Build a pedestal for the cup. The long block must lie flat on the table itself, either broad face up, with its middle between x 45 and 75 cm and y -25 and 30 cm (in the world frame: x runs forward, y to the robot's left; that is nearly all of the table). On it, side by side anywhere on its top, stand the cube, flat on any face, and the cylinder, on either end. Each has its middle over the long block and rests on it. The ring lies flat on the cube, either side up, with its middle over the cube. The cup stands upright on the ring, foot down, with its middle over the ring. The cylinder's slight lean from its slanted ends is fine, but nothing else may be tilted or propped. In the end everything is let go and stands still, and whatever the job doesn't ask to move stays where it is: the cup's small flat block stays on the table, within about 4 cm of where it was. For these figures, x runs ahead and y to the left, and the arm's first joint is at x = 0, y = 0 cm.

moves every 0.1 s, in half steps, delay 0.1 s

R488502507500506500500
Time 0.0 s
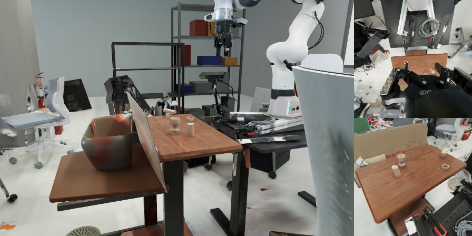C514 R558505575501600502526502403088e672419605

R477504512500510500500
R457514521500514500500
R448522526500518500500
R444532527501518502494
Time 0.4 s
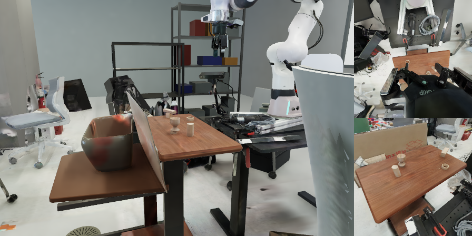C514 R553507578502600502518501402088e667418603

R446534526501518502494
R450538525501518502493
R450540525500518500500
R450544525500518500500
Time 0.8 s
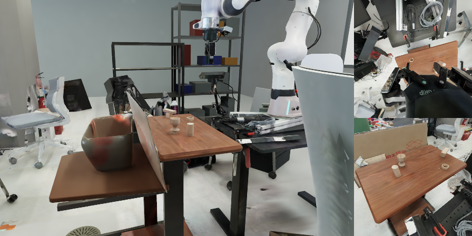C514 R543515583502600502504501400080e656415601

R451544524500518500500
R453546523501518502500
R453546523501518502500
R453546523501518502494
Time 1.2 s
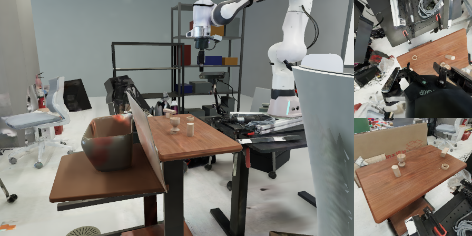C514 R533524588502600501491501400079e644415599

R453546523500520500494
R455548522500520500494
R454548520500518500500
R454548520499518503500
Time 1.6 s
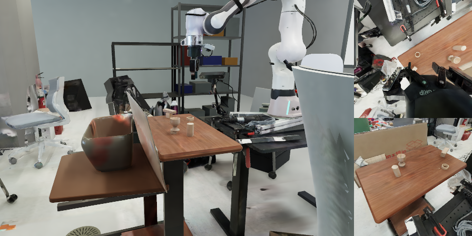C514 R525535593502600501476502403072e631416598

R454548520498518501500
R457548521498518501500
R454548520500518500500
R454548520501518502493
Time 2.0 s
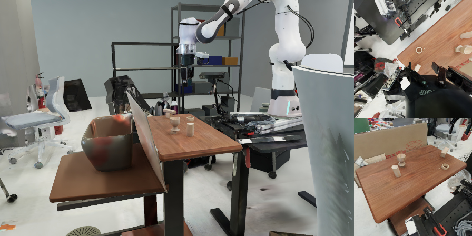C514 R516545598502600501464501407072e619420598

R454550520500518500493
R453548523498520501493
R453548523498520501500
R452546521501518502500
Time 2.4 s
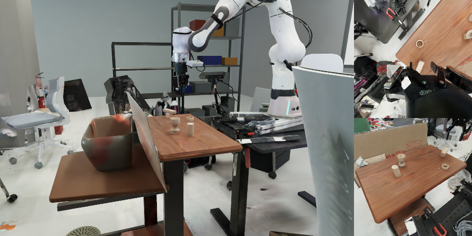C514 R507555602502600500451501413063e607426598

R455544517500516500500
R470526512500510500500
R474520511498512501500
R476518510499514503500
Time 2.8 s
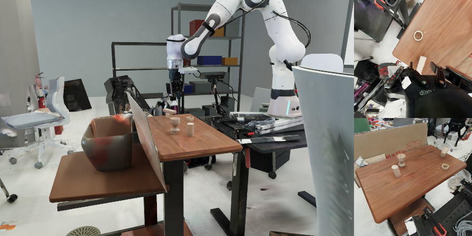C514 R500563606502600501443501418062e598431598

R476522510500510500500
R478520510500510500500
R481510508500512500500
R484508508500512500500
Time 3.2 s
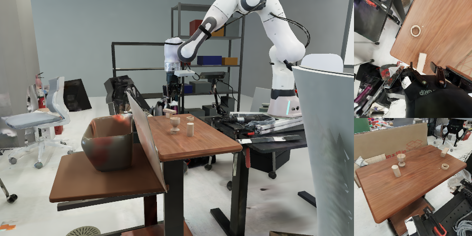C514 R496567608501600500435501424062e593435598

R491510505500508500500
R489506501498508501500
R488506504498512501500
R485508506500512500500
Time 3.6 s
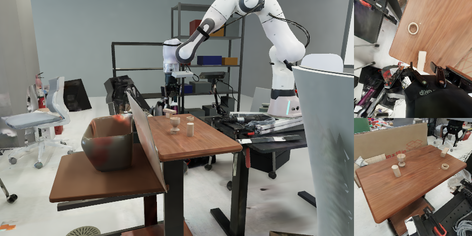C514 R494568609501600500431501428062e592436598

R487510505500510500500
R490506503500510500500
R495500503500506500500
hold
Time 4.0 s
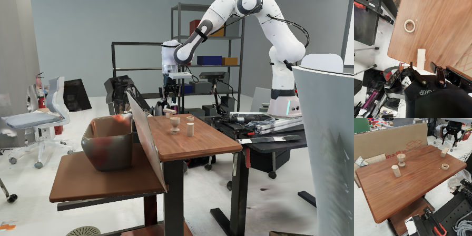C514 R492570610501600500425500434062e590438598

hold
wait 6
R498516496500500500490
R496530493500502500490
R496532493501502502493
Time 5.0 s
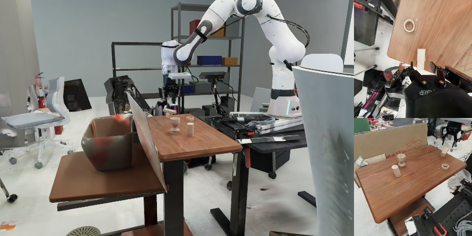C514 R492572610501600500425501434056e589439597

R495524496501500502495
R499514498500500500494
R500516500500500500494
R497516499
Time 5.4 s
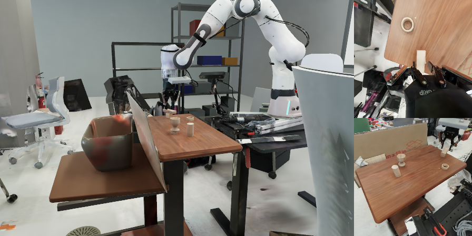C514 R492576609501600500424501435047e587442597

R497508499
R499508498
R499510498
R499512498
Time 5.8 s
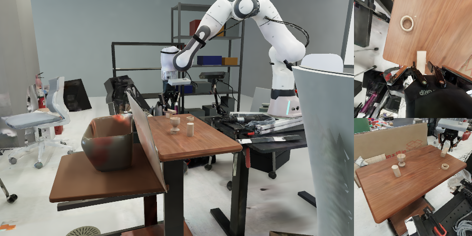C514 R492579609501600501424501435047e585443597

R497508499499500503460
R497502499498500501460
R500500500498500501460
R500502500500500500467
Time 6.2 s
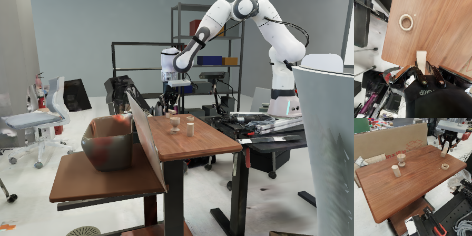C514 R491580609501600500424501435031e585444597

R500500500500500500472
R499500498500500500472
R500500500500500500472
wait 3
R500492500
R502482499
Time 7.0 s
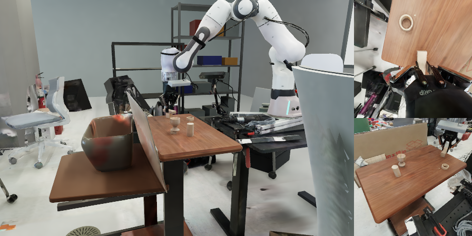C514 R491580609501600500424501435029e585443597

R507476483
R514474467
R521484450
R524492447
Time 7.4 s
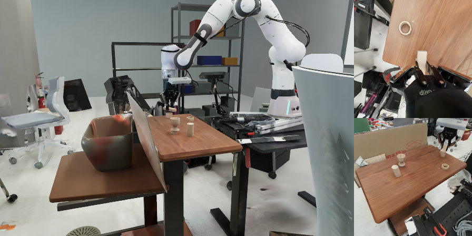C514 R492576604501600500424501435029e587441596

R524500447
R521502446
R521508446
R520510448
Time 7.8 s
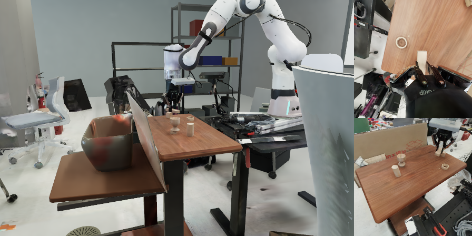C514 R496576594501600500424501435029e589439592

R514508470
R511508478
R510510481
R510512476
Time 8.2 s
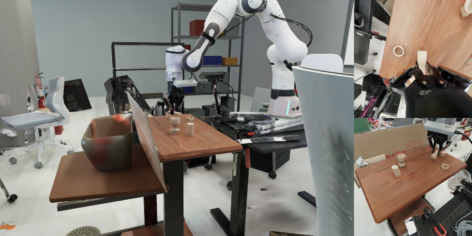C514 R499578586501600500424501435029e590439589

R506514481
R504514491
R502514492
R502508492
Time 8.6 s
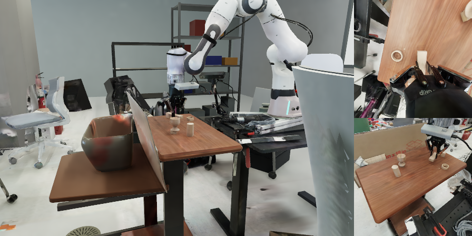C514 R501581582501600500424501435029e589439588

R502508495
R501510497
R501512497
R500510496
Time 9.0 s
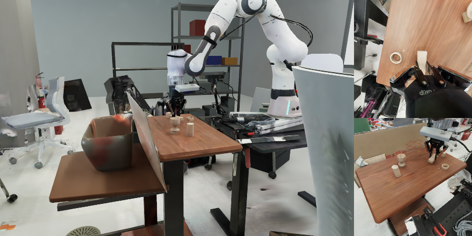C514 R501583581501600500424501435029e589440587

R499508498
R499506498
hold
hold
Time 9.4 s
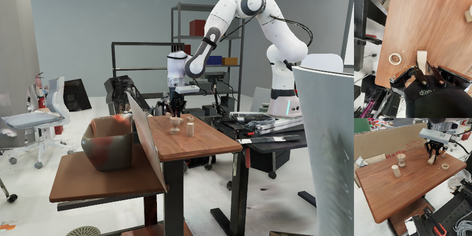C514 R501585581501600501424501435029e588441587

hold
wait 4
R501506502
R501512502
R500514500
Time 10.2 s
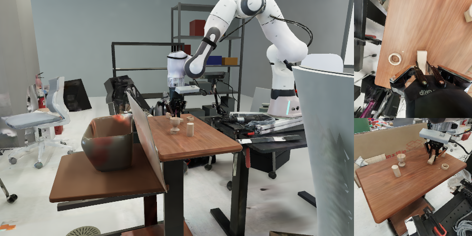C514 R501585581501600500424501435029e588441587

R497512499
R497506499
R497504499
R500502500498498501519
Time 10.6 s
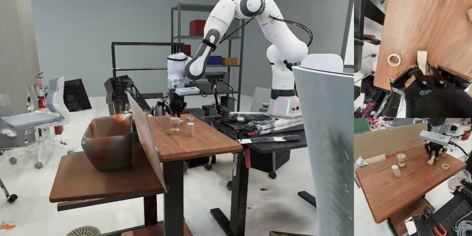C514 R501587581501600500424501435029e587442586

R498500501498498501519
R500500500500500500520
R500500500500500500512
R500490500
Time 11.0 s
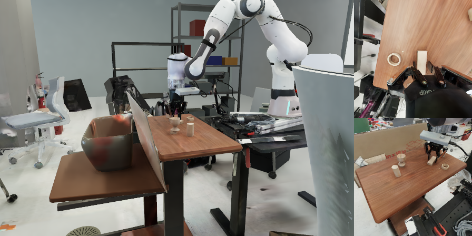C514 R501587581500600500425500434046e587442587

R499482503
R496470518
R492468532
R484472551
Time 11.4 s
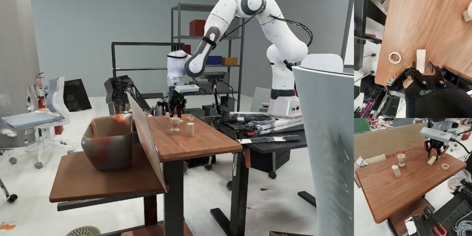C514 R500583583500600500424500435049e588441588

R481476558
R478482561500500500507
R481486558500500500507
R489494535500498500505
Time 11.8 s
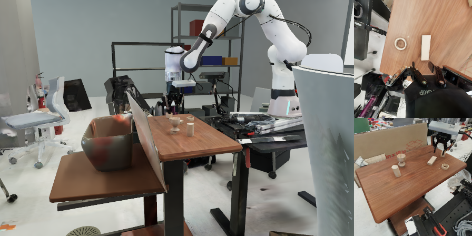C514 R496579595500600500424500435053e589440592

R490498528
R487500527
R485498531
R489498526
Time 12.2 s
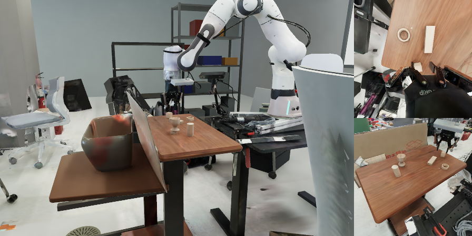C514 R494578602500600500425500434056e588440594

R492500515
R493500517
R494500514
R494500510
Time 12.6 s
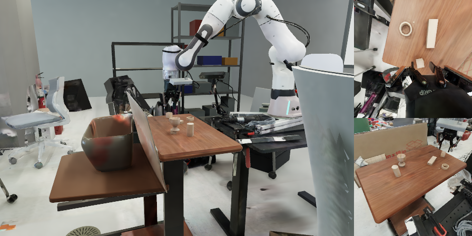C514 R493577606500600500425500434056e587441596

R496502509
R496502514
R494502514
R494500510
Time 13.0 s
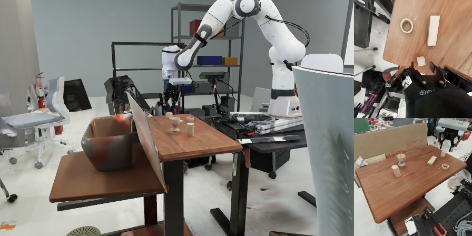C514 R492577608500600500425500434056e587441597

R496502505
hold
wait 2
R495514496499486498500
R495524491499476498500
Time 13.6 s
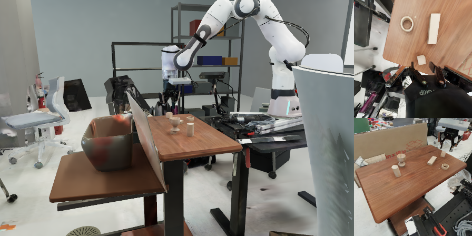C514 R491577608500600500426500433056e586442597

R494526489500478500500
R496520497501486502489
R498514501500492500489
R499516503500494500493
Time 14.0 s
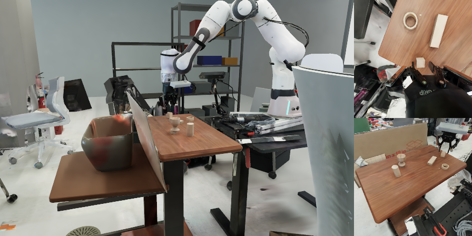C514 R491582607501600500436500423049e584445597

R498516501501494502500
R497514499
R500514500
R499510503
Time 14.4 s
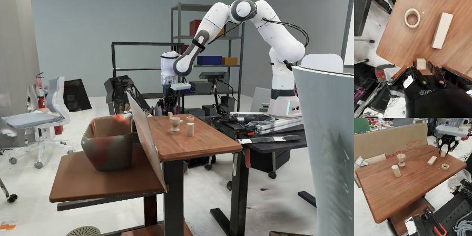C514 R491585607500600500438500422046e583446598

R498506501500500500460
R497502499500500500460
R499502498500498500460
R500502500500500500468
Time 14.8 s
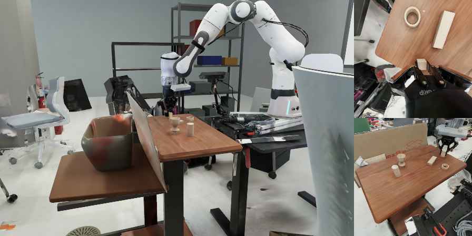C514 R491586607500600500438500421030e582447598

R500502500500500500473
R500502500500500500473
R500492500500500500473
R502480499
R509468486500504500490
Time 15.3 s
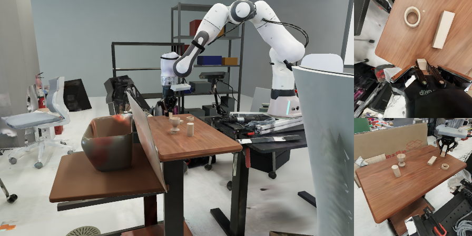C514 R490586607500600500438500421028e583446598

R517460473502506499490
R525468453502508499490
R528474446502508499490
R532480445500506500490
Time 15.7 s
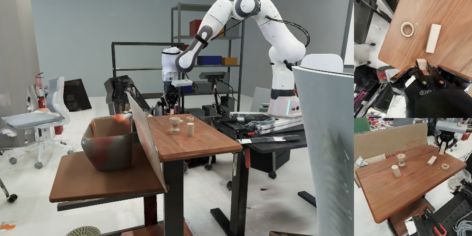C514 R494579600501600500435500424028e587442595

R530482446501506502490
R531488443501508502490
R529494444503508501490
R519496467
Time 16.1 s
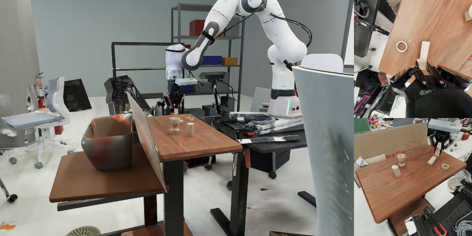C514 R500576588501600500431500427028e591437591

R515498476501504502490
R516500478500506500490
R515500474
R511500474500504500490
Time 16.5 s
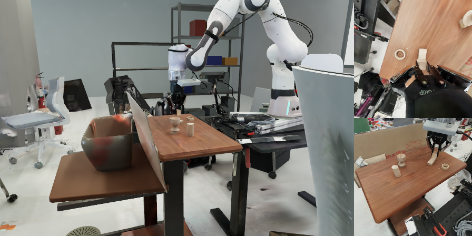C514 R503577582501600500429501430028e593436588

R509502484
R510504485501504502490
R506502486
R504502491500504500490
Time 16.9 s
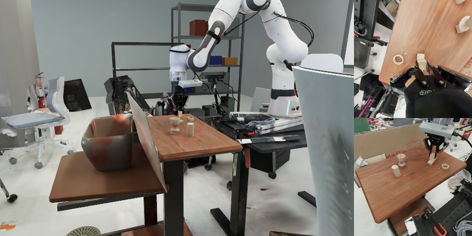C514 R505578578501600500427501431028e593436587

R504504495500506500490
R505508493
R503510494500504500490
R501510497
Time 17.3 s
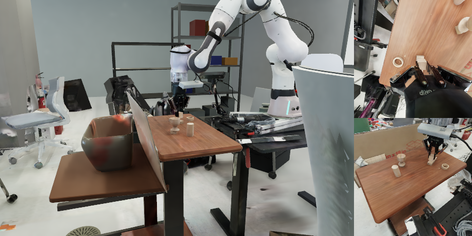C514 R506579576501600500425501433028e593436586

R498506501
hold
hold
hold
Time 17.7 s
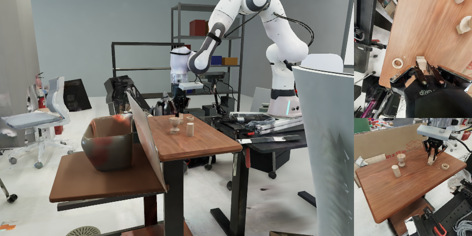C514 R506580576501600500425501434028e592437585

hold
R500504500
R500512500501502502490
R500514500
R500512500
hold
R500502500
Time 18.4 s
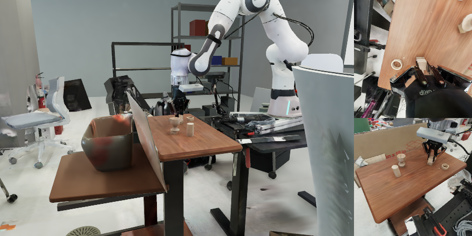C514 R506582576501600501424501435028e591438585

R500500500500500500519
R500500500500500500519
R500500500500500500519
R500500500500500500512
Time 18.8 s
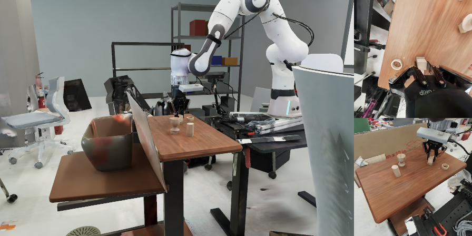C514 R506582576501600501424501435040e591438585

R500490500
R500480500
R502464492500504500500
R508456485499506498500
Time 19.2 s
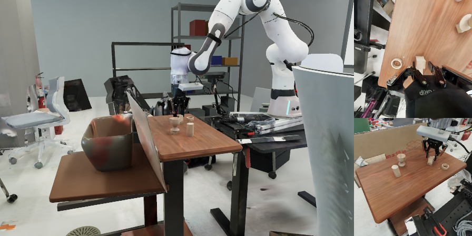C514 R505580576500600500424500435048e593437585

R513456468500510500500
R514458458500514500500
R517466448502516499500
R516472444502516499500
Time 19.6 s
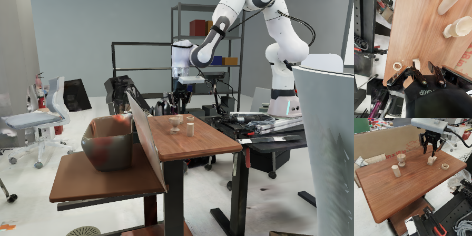C514 R507571568500600499419500442048e598433584

R514478445502516499505
R514482445502516499505
R516484444502516499505
R515488442502516499500
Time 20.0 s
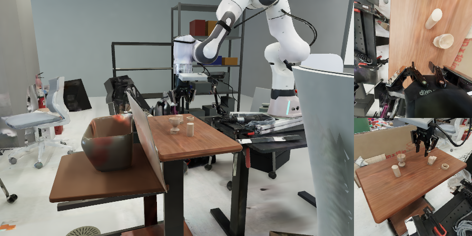C514 R510567556500600499412500452053e601431580

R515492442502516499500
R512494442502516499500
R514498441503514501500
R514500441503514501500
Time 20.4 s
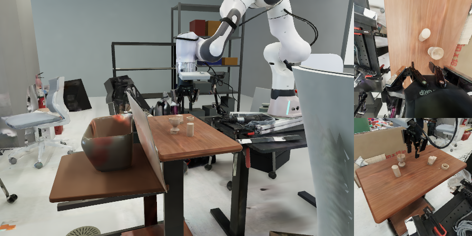C514 R513565543501600499407500463054e603431576

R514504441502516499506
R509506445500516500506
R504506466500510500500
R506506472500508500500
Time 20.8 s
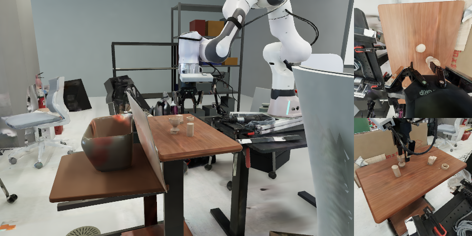C514 R515566531500600500404500473061e603432571

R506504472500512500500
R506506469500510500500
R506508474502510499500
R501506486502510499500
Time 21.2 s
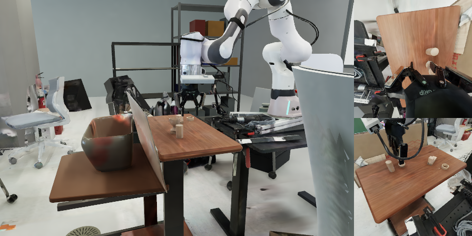C514 R517567525500600500402500479061e603434569

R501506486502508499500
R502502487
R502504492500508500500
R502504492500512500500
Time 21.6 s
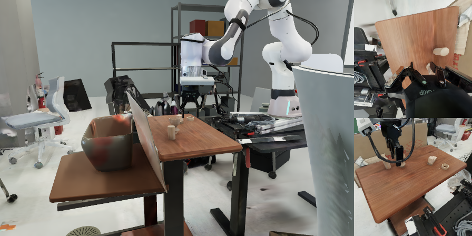C514 R517568522500600500401501485061e603435567

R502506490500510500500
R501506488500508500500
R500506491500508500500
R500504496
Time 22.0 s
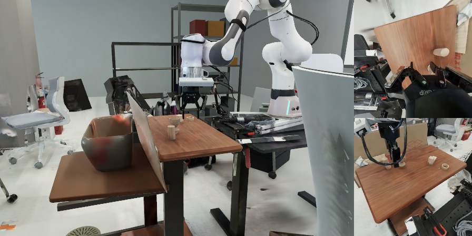C514 R518569520501600500400501492061e603435566

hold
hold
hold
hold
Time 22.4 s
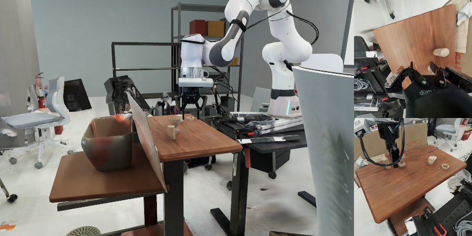C514 R518570519501600500400501493061e603436565

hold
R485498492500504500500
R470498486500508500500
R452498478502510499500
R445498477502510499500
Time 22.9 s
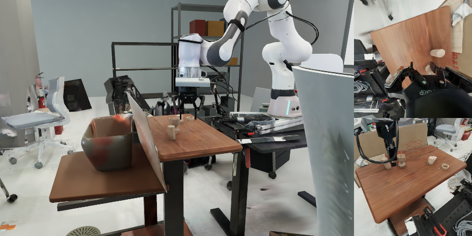C514 R515569518500600500400500496061e602437564

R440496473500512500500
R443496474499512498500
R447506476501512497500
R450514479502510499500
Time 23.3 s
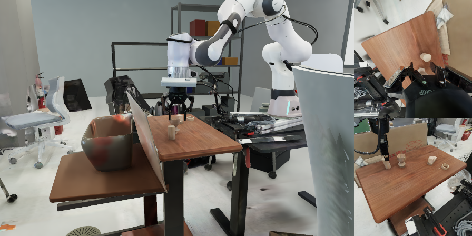C514 R502569512500600500400500506061e596445560

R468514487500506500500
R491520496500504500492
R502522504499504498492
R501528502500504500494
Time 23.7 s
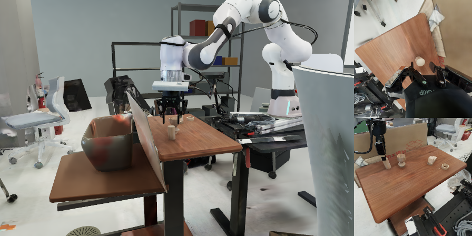C514 R497572510500600500400500510058e592451558

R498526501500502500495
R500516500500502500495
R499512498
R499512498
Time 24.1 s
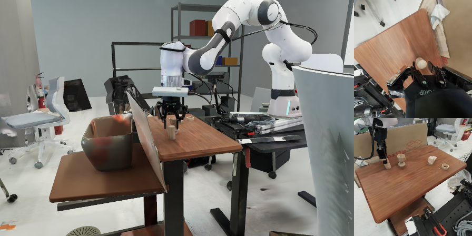C514 R497577510500600500401500512047e590454557

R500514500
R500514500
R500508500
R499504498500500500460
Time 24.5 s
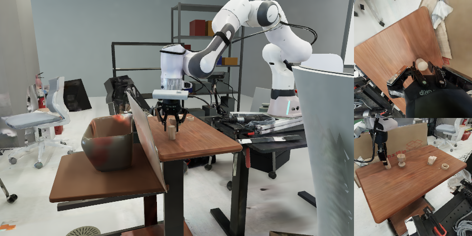C514 R497580510500600501401500512047e590455556

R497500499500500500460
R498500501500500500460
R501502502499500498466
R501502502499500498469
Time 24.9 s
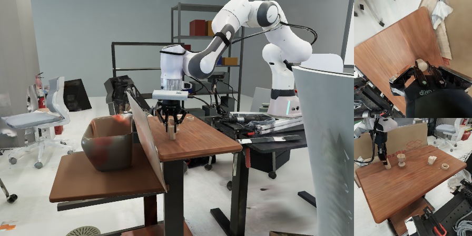C514 R497580510500600500401500512032e590456556

R501502502500500500469
R501502502500500500469
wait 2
R501490502
R501478502
R500458500
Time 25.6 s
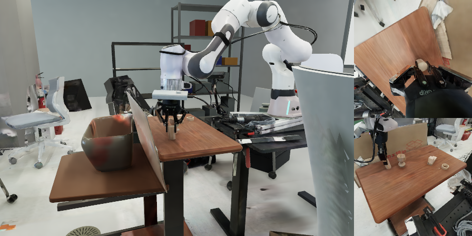C514 R497580510500600500401500512032e590455556

R500442500
R500432504502496499490
R501430511502492499490
R502434529500488500490
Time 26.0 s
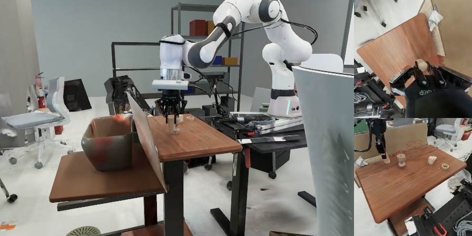C514 R497571510501600500401501511032e592451558

R501440545500486500490
R502454560500484500490
R501462561500484500490
R503472564500484500490
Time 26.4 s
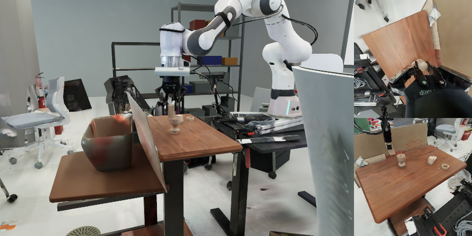C514 R497559518501600500400501501032e595443564

R500478568498484501490
R499482571498484501490
R501486570499484503490
R502490567501484502490
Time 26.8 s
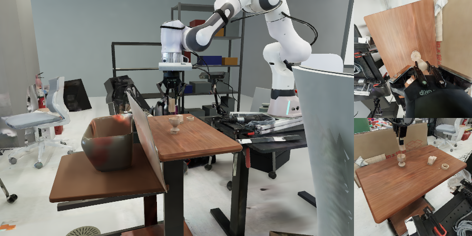C514 R497555534501600500401501487032e598437571

R502494567500486500490
R499498571500486500490
R497498572498484501490
R501502570499484503490
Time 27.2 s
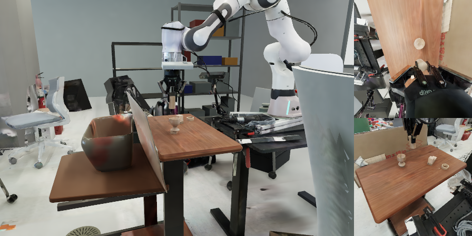C514 R497554549501600500403501476032e599434576

R500504568498484501490
R500510568500484500490
R499512566500484500490
R500516564499484503490
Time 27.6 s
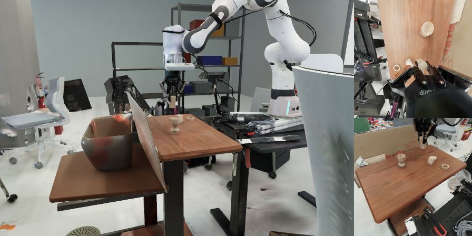C514 R497557563501600500406501465032e599432581

R500520564499484503490
R500526564498484501490
R498528556500486500490
R495518530498492501490
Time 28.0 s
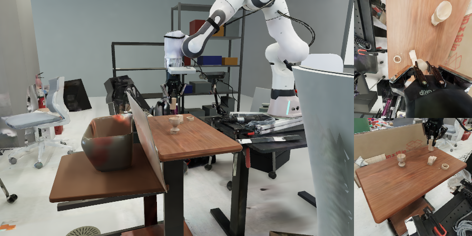C514 R498562577501600501411501454032e598433585

R497518520498490501490
R499520519498488501490
R497522524498492501490
R494520514498492501490
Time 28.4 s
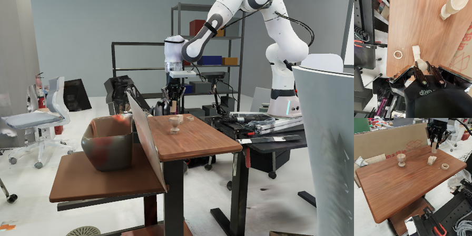C514 R498567583501600501415501447032e595434587

R496514505498490501490
R497514506500490500490
R497510506
R495506503498494501490
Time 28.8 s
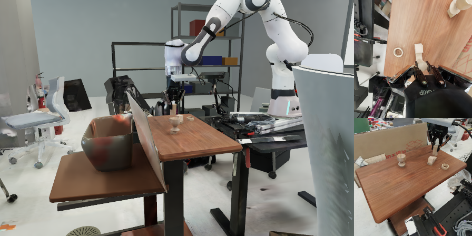C514 R498571585501600501419501442032e593436587

R494506501499490503490
R495512503498490501490
R496512502500492500490
R496508500500492500490
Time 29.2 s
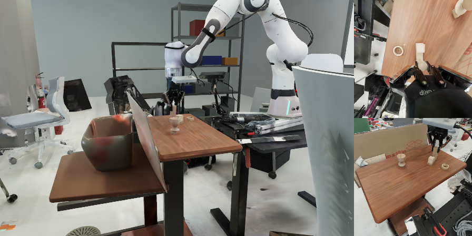C514 R498573585501600500422501437032e592437588

R496502500
R496498500
R496496500
R496496500
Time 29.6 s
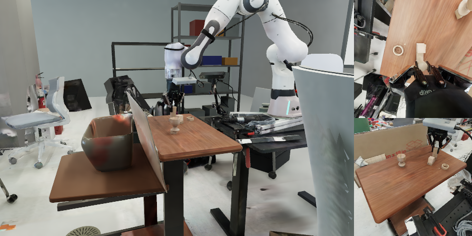C514 R498575585501600500424501435032e591438588

R496496500
R496496500
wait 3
R500504500
R500512500
R500514500
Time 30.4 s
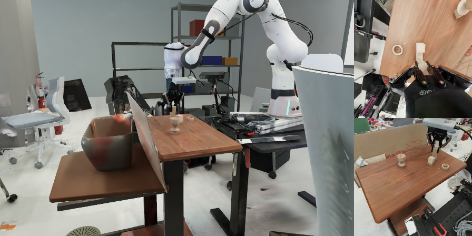C514 R497575585501600500424501435032e591438588

R497512499
R497506499
hold
R499502498498500501518
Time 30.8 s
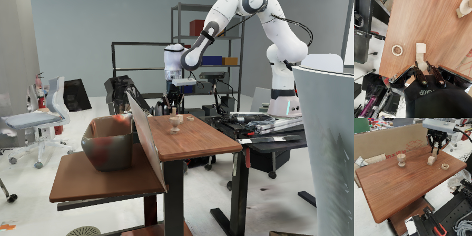C514 R497576585501600500424501435032e590438588

R499500498499500503518
R499500498498500501518
R502500499500500500511
R500490500
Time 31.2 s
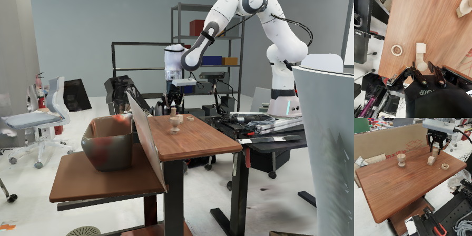C514 R497577585500600500424500435049e590438588

R500480500
R505462502
R511452503
R531452511502492499505
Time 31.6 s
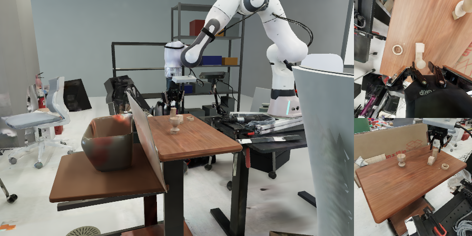C514 R497571585500600500424500434050e593436589

R547460516502486499505
R563484521500486500509
R565502520501486502505
R560528520501486502509
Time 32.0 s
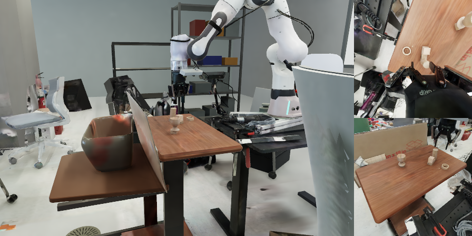C514 R507565588501600500431501428059e601429591

R550536517501488502505
R526524511499492503505
R519522506498492501506
R518526504500490500506
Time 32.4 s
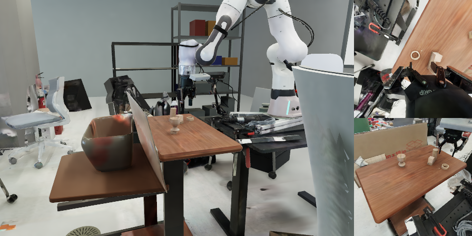C514 R516570591500600500436501423066e603428592

R518528504500492500500
R509524504501492502500
R508518502500490500500
R506518503500492500500
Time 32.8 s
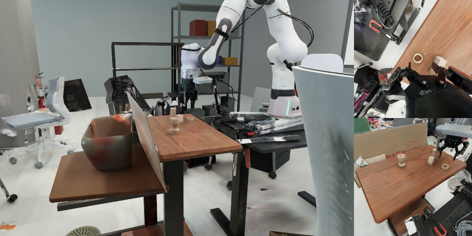C514 R519575592501600500442501419071e602428592

R505516504
R503512501499494503500
R504512500498490501500
R505514502500490500500
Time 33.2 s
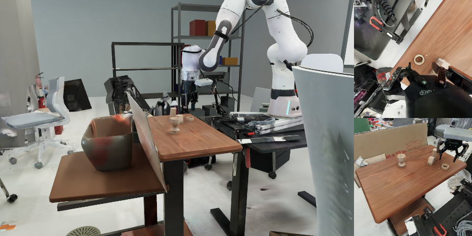C514 R520578592501600500446500416071e601429592

R502514504500492500500
R500512500501494502500
R500508500
hold
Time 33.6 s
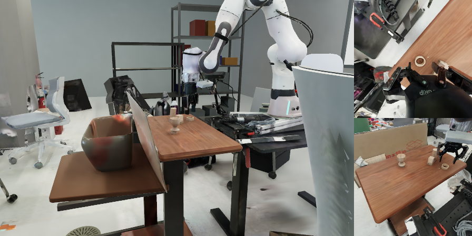C514 R521580592501600500451500413071e600430593

hold
hold
R499512503500500500491
R498522501500500500491
R498524501500500500493
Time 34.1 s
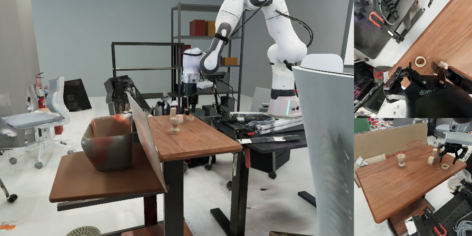C514 R521582593500600500451501413066e599431593

R496518497500500500495
R497512499498500501495
R497514499
R498512501
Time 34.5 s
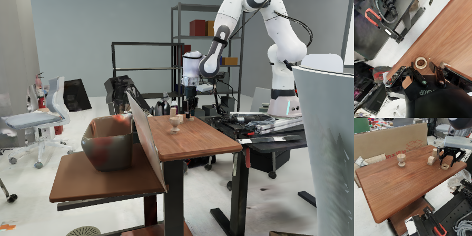C514 R521585593500600500451500413057e596433592

R499510498
R499508498
R499508498500500500460
R497506499500500500460
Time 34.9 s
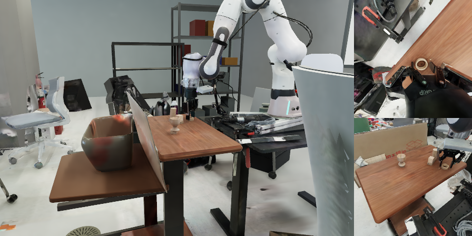C514 R521587593500600500451500413055e595434592

R497502499500500500460
R499502498500500500460
R500502500500500500461
R500502500500500500461
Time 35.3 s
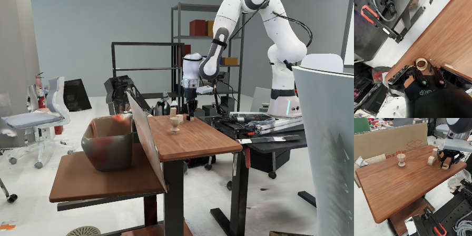C514 R521588593500600500451500413040e595434592

R500492500500502500461
R499482498
R495462496499508498490
R495448491499512498490
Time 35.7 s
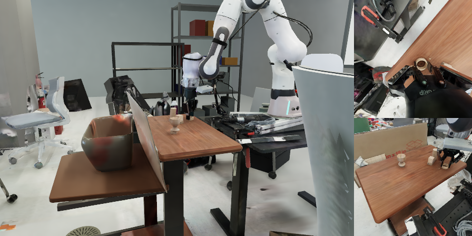C514 R520586592500600500449500414040e596433592

R485444481500514500490
R478448471502514499490
R467460463502514499490
R463468465501514497490
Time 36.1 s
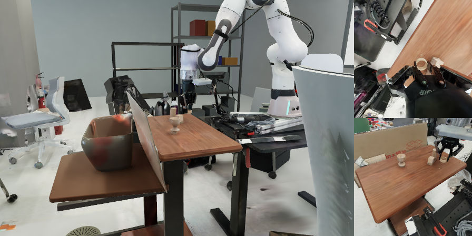C514 R517576588500600500442500418040e601429591

R478484480500508500490
R479494482502508499490
R478496480500510500490
R477494478500508500490
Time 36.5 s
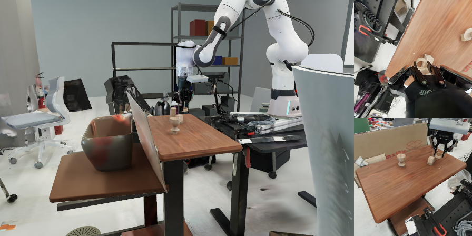C514 R511572582500600500435500424040e600430589

R484498483499508498490
R489500488502510499490
R485502485502508499490
R490500490
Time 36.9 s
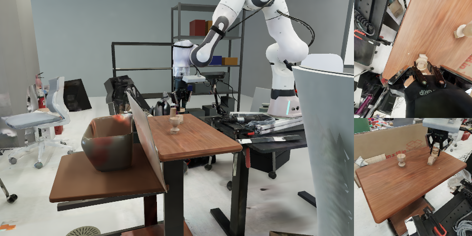C514 R507572578500600500431500428040e598432587

R493502499500506500490
R495504498500510500490
R494506492500510500490
R494508494500508500490
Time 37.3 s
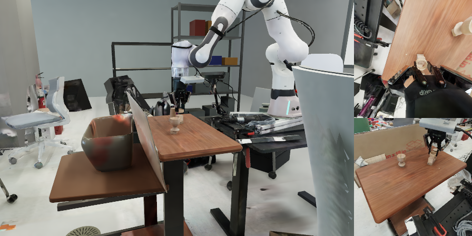C514 R506573576500600500427500432040e597433586

R496508500500508500490
R497506504
hold
hold
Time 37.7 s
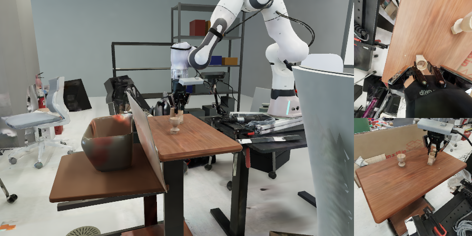C514 R506574576501600500424501435040e596434585

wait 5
R502504499
R502512499
R500514500
R498514501
R498506501
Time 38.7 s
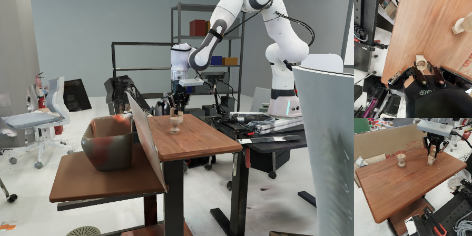C514 R506576576501600500424501435040e595435585

R498504501
R498502501500500500520
R498502501500500500520
R497502499500500500520
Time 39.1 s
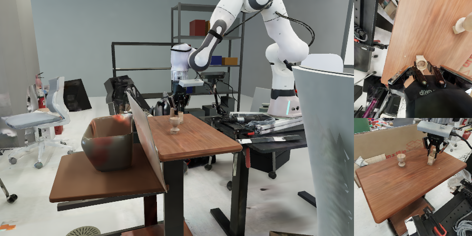C514 R506576576500600500424501435044e595435585

R499502498500500500512
R499492498
R500480496
R499470480
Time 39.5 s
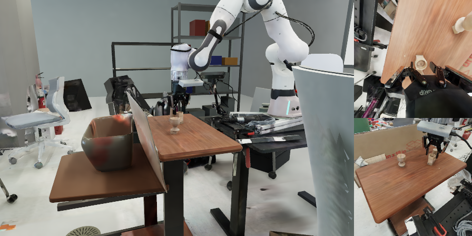C514 R505576576500600500424500435060e595435584

R500466466
R497472447
R496478441
R493484436500500500507
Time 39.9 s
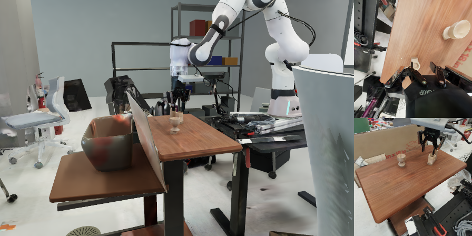C514 R504570567500600500424500435060e597433583

R493488436500500500507
R491492437502500499509
R492494434
R490496435502500499507
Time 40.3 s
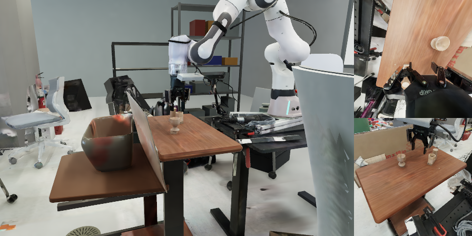C514 R503567553500600500424500435069e598434579

R492498438
R495498464
R496498471
R495498473
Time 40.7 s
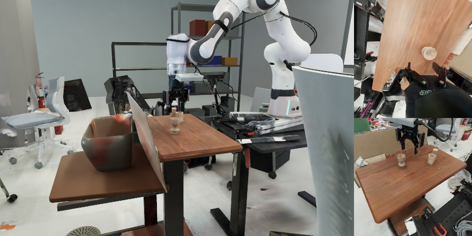C514 R502567542500600500424500435075e596437574

R496500471
R498500474
R497500481
R497498481
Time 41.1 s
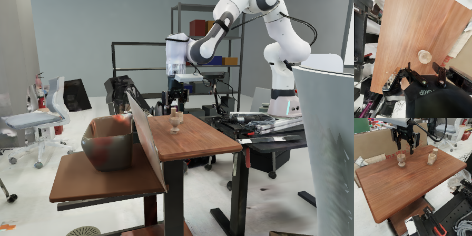C514 R501567537500600500424500435075e596438572

R498500488
R498500492
R498500492
R498500488
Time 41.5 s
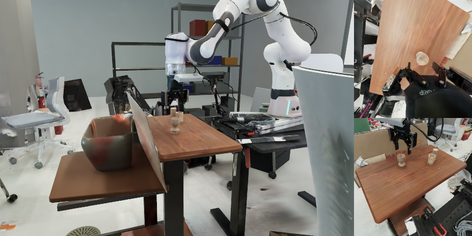C514 R501567534500600500424500435075e595439571

R500500487
R499500489
R500498496
hold
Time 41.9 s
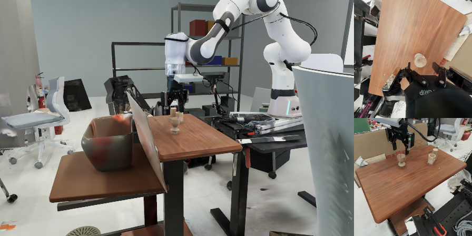C514 R500567531500600500424500435075e595440570

hold
hold
R499512503
R498524501
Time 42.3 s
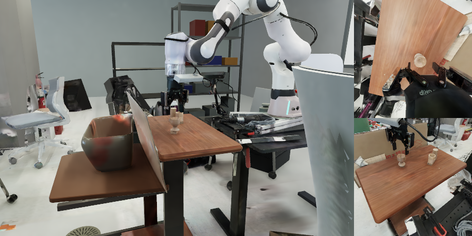C514 R500567531500600500424500435075e595440570

R497534499500502500493
R496528497500500500493
R499520498500500500495
R499514498
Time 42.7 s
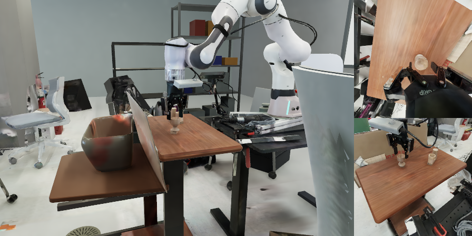C514 R500573532501600501424501435067e593443569

R499516498
R499516498
R499510498
R499508498
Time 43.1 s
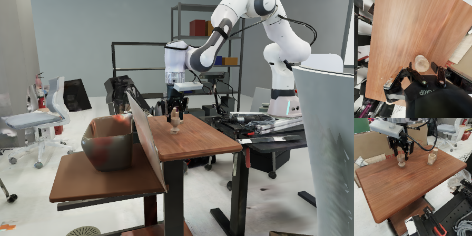C514 R500575532501600501424501435067e592444568

R499508498
R499510498498500501460
R499506498498500501460
R499502498498500501460
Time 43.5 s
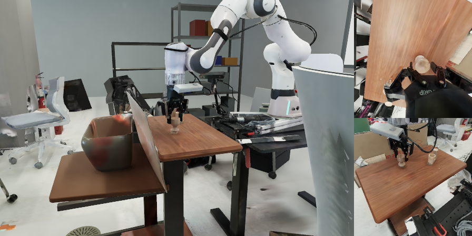C514 R500577532500600501424501435059e591445568

R501500497497500499460
R501500497497500499460
R502500499500500500460
R500500500500500500460
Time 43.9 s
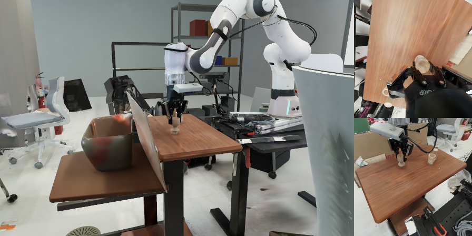C514 R500577531501600500424500435047e591445568

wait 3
R501490502
R501482502
R502470517
R505466531
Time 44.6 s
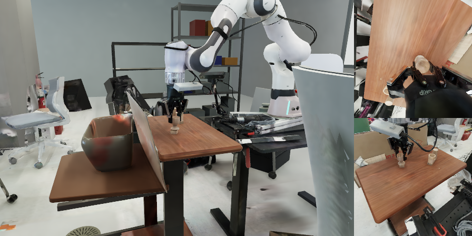C514 R500575532500600500424500435047e592443569

R506468549
R509470554
R509474559
R509474559
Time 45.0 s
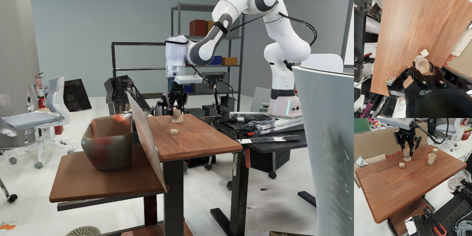C514 R501568541501600500424500435047e595438574

R509478559
R510480561
R508482562
R508480562
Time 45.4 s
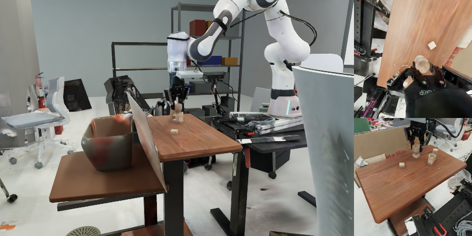C514 R503564554501600500424501435047e599433579

R507484560
R508488557
R504494537
R503496530
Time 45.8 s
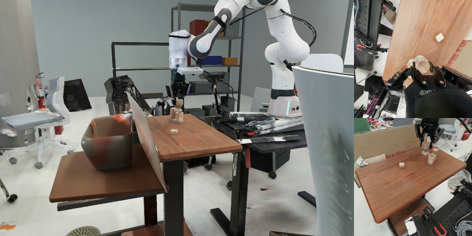C514 R504561565501600500424501435047e601430583

R503496528
R503496530
R502498526
R502502517
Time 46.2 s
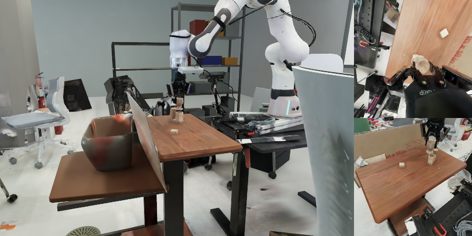C514 R505561572501600500424501435047e602429586

R502502517
R500500513
R502502508
R502506508
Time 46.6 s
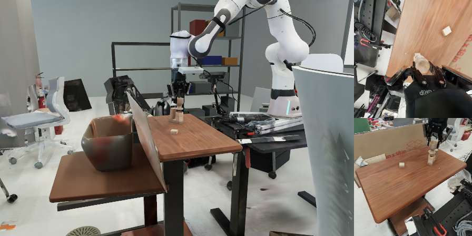C514 R505561575501600500424501435047e602429586

R500508509
R498508505
R497510499
R497508499
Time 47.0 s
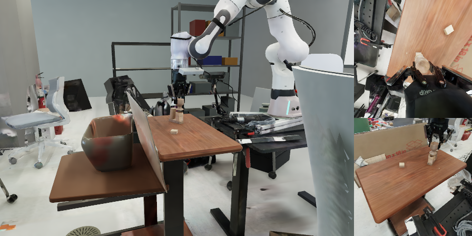C514 R506563577501600500424501435047e602429587

R497502499
R499498498
R499498498
R499506498
R499512498
R499514498
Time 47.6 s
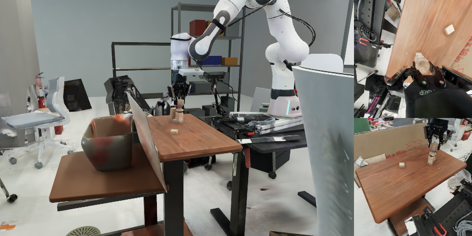C514 R506564576501600500424501435047e601430587

R499512498
R499506498
R499504498
R497502499500498500519
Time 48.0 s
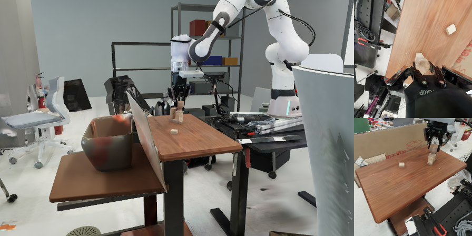C514 R506566576501600500424501435047e601430586

R497500499500498500519
R497500499500500500519
R499500498500500500512
R499492498
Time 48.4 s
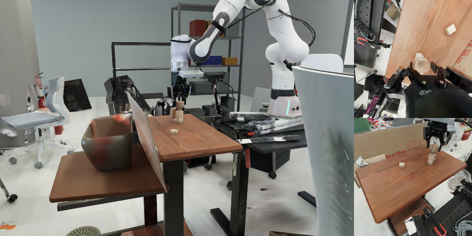C514 R506566576501600500424500435065e601430586

R500482500
R501464502500500500522
R504452503502500499522
R504442503502500499518
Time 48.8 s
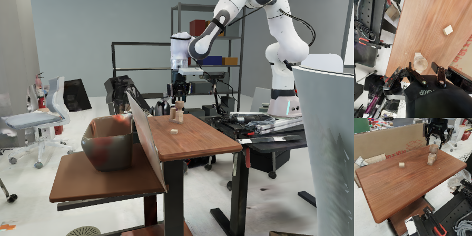C514 R505561576500600500424500435074e602429587

R503438501502500499509
R503450501
R504466503
R504488503
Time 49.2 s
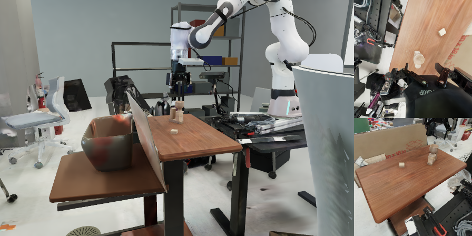C514 R505550576500600500424500435088e608425589

R502496504
hold
hold
hold
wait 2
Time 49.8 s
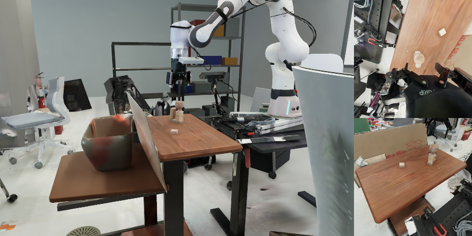C514 R505550576501600500424501435088e608425589

hold
hold
hold
hold
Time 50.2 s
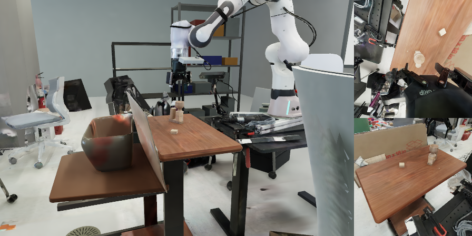C514 R505549576501600500424501435088e608425589

hold
hold
hold
hold
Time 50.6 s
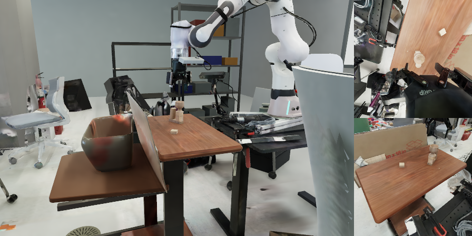C514 R506549576501600500424501435088e608425589

hold
hold
hold
hold
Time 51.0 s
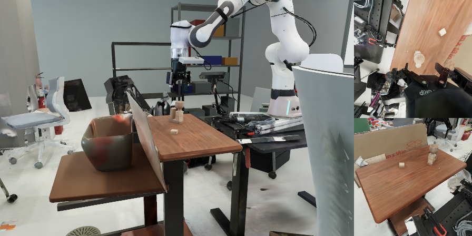C514 R506549576501600500424501435088e608425589

done
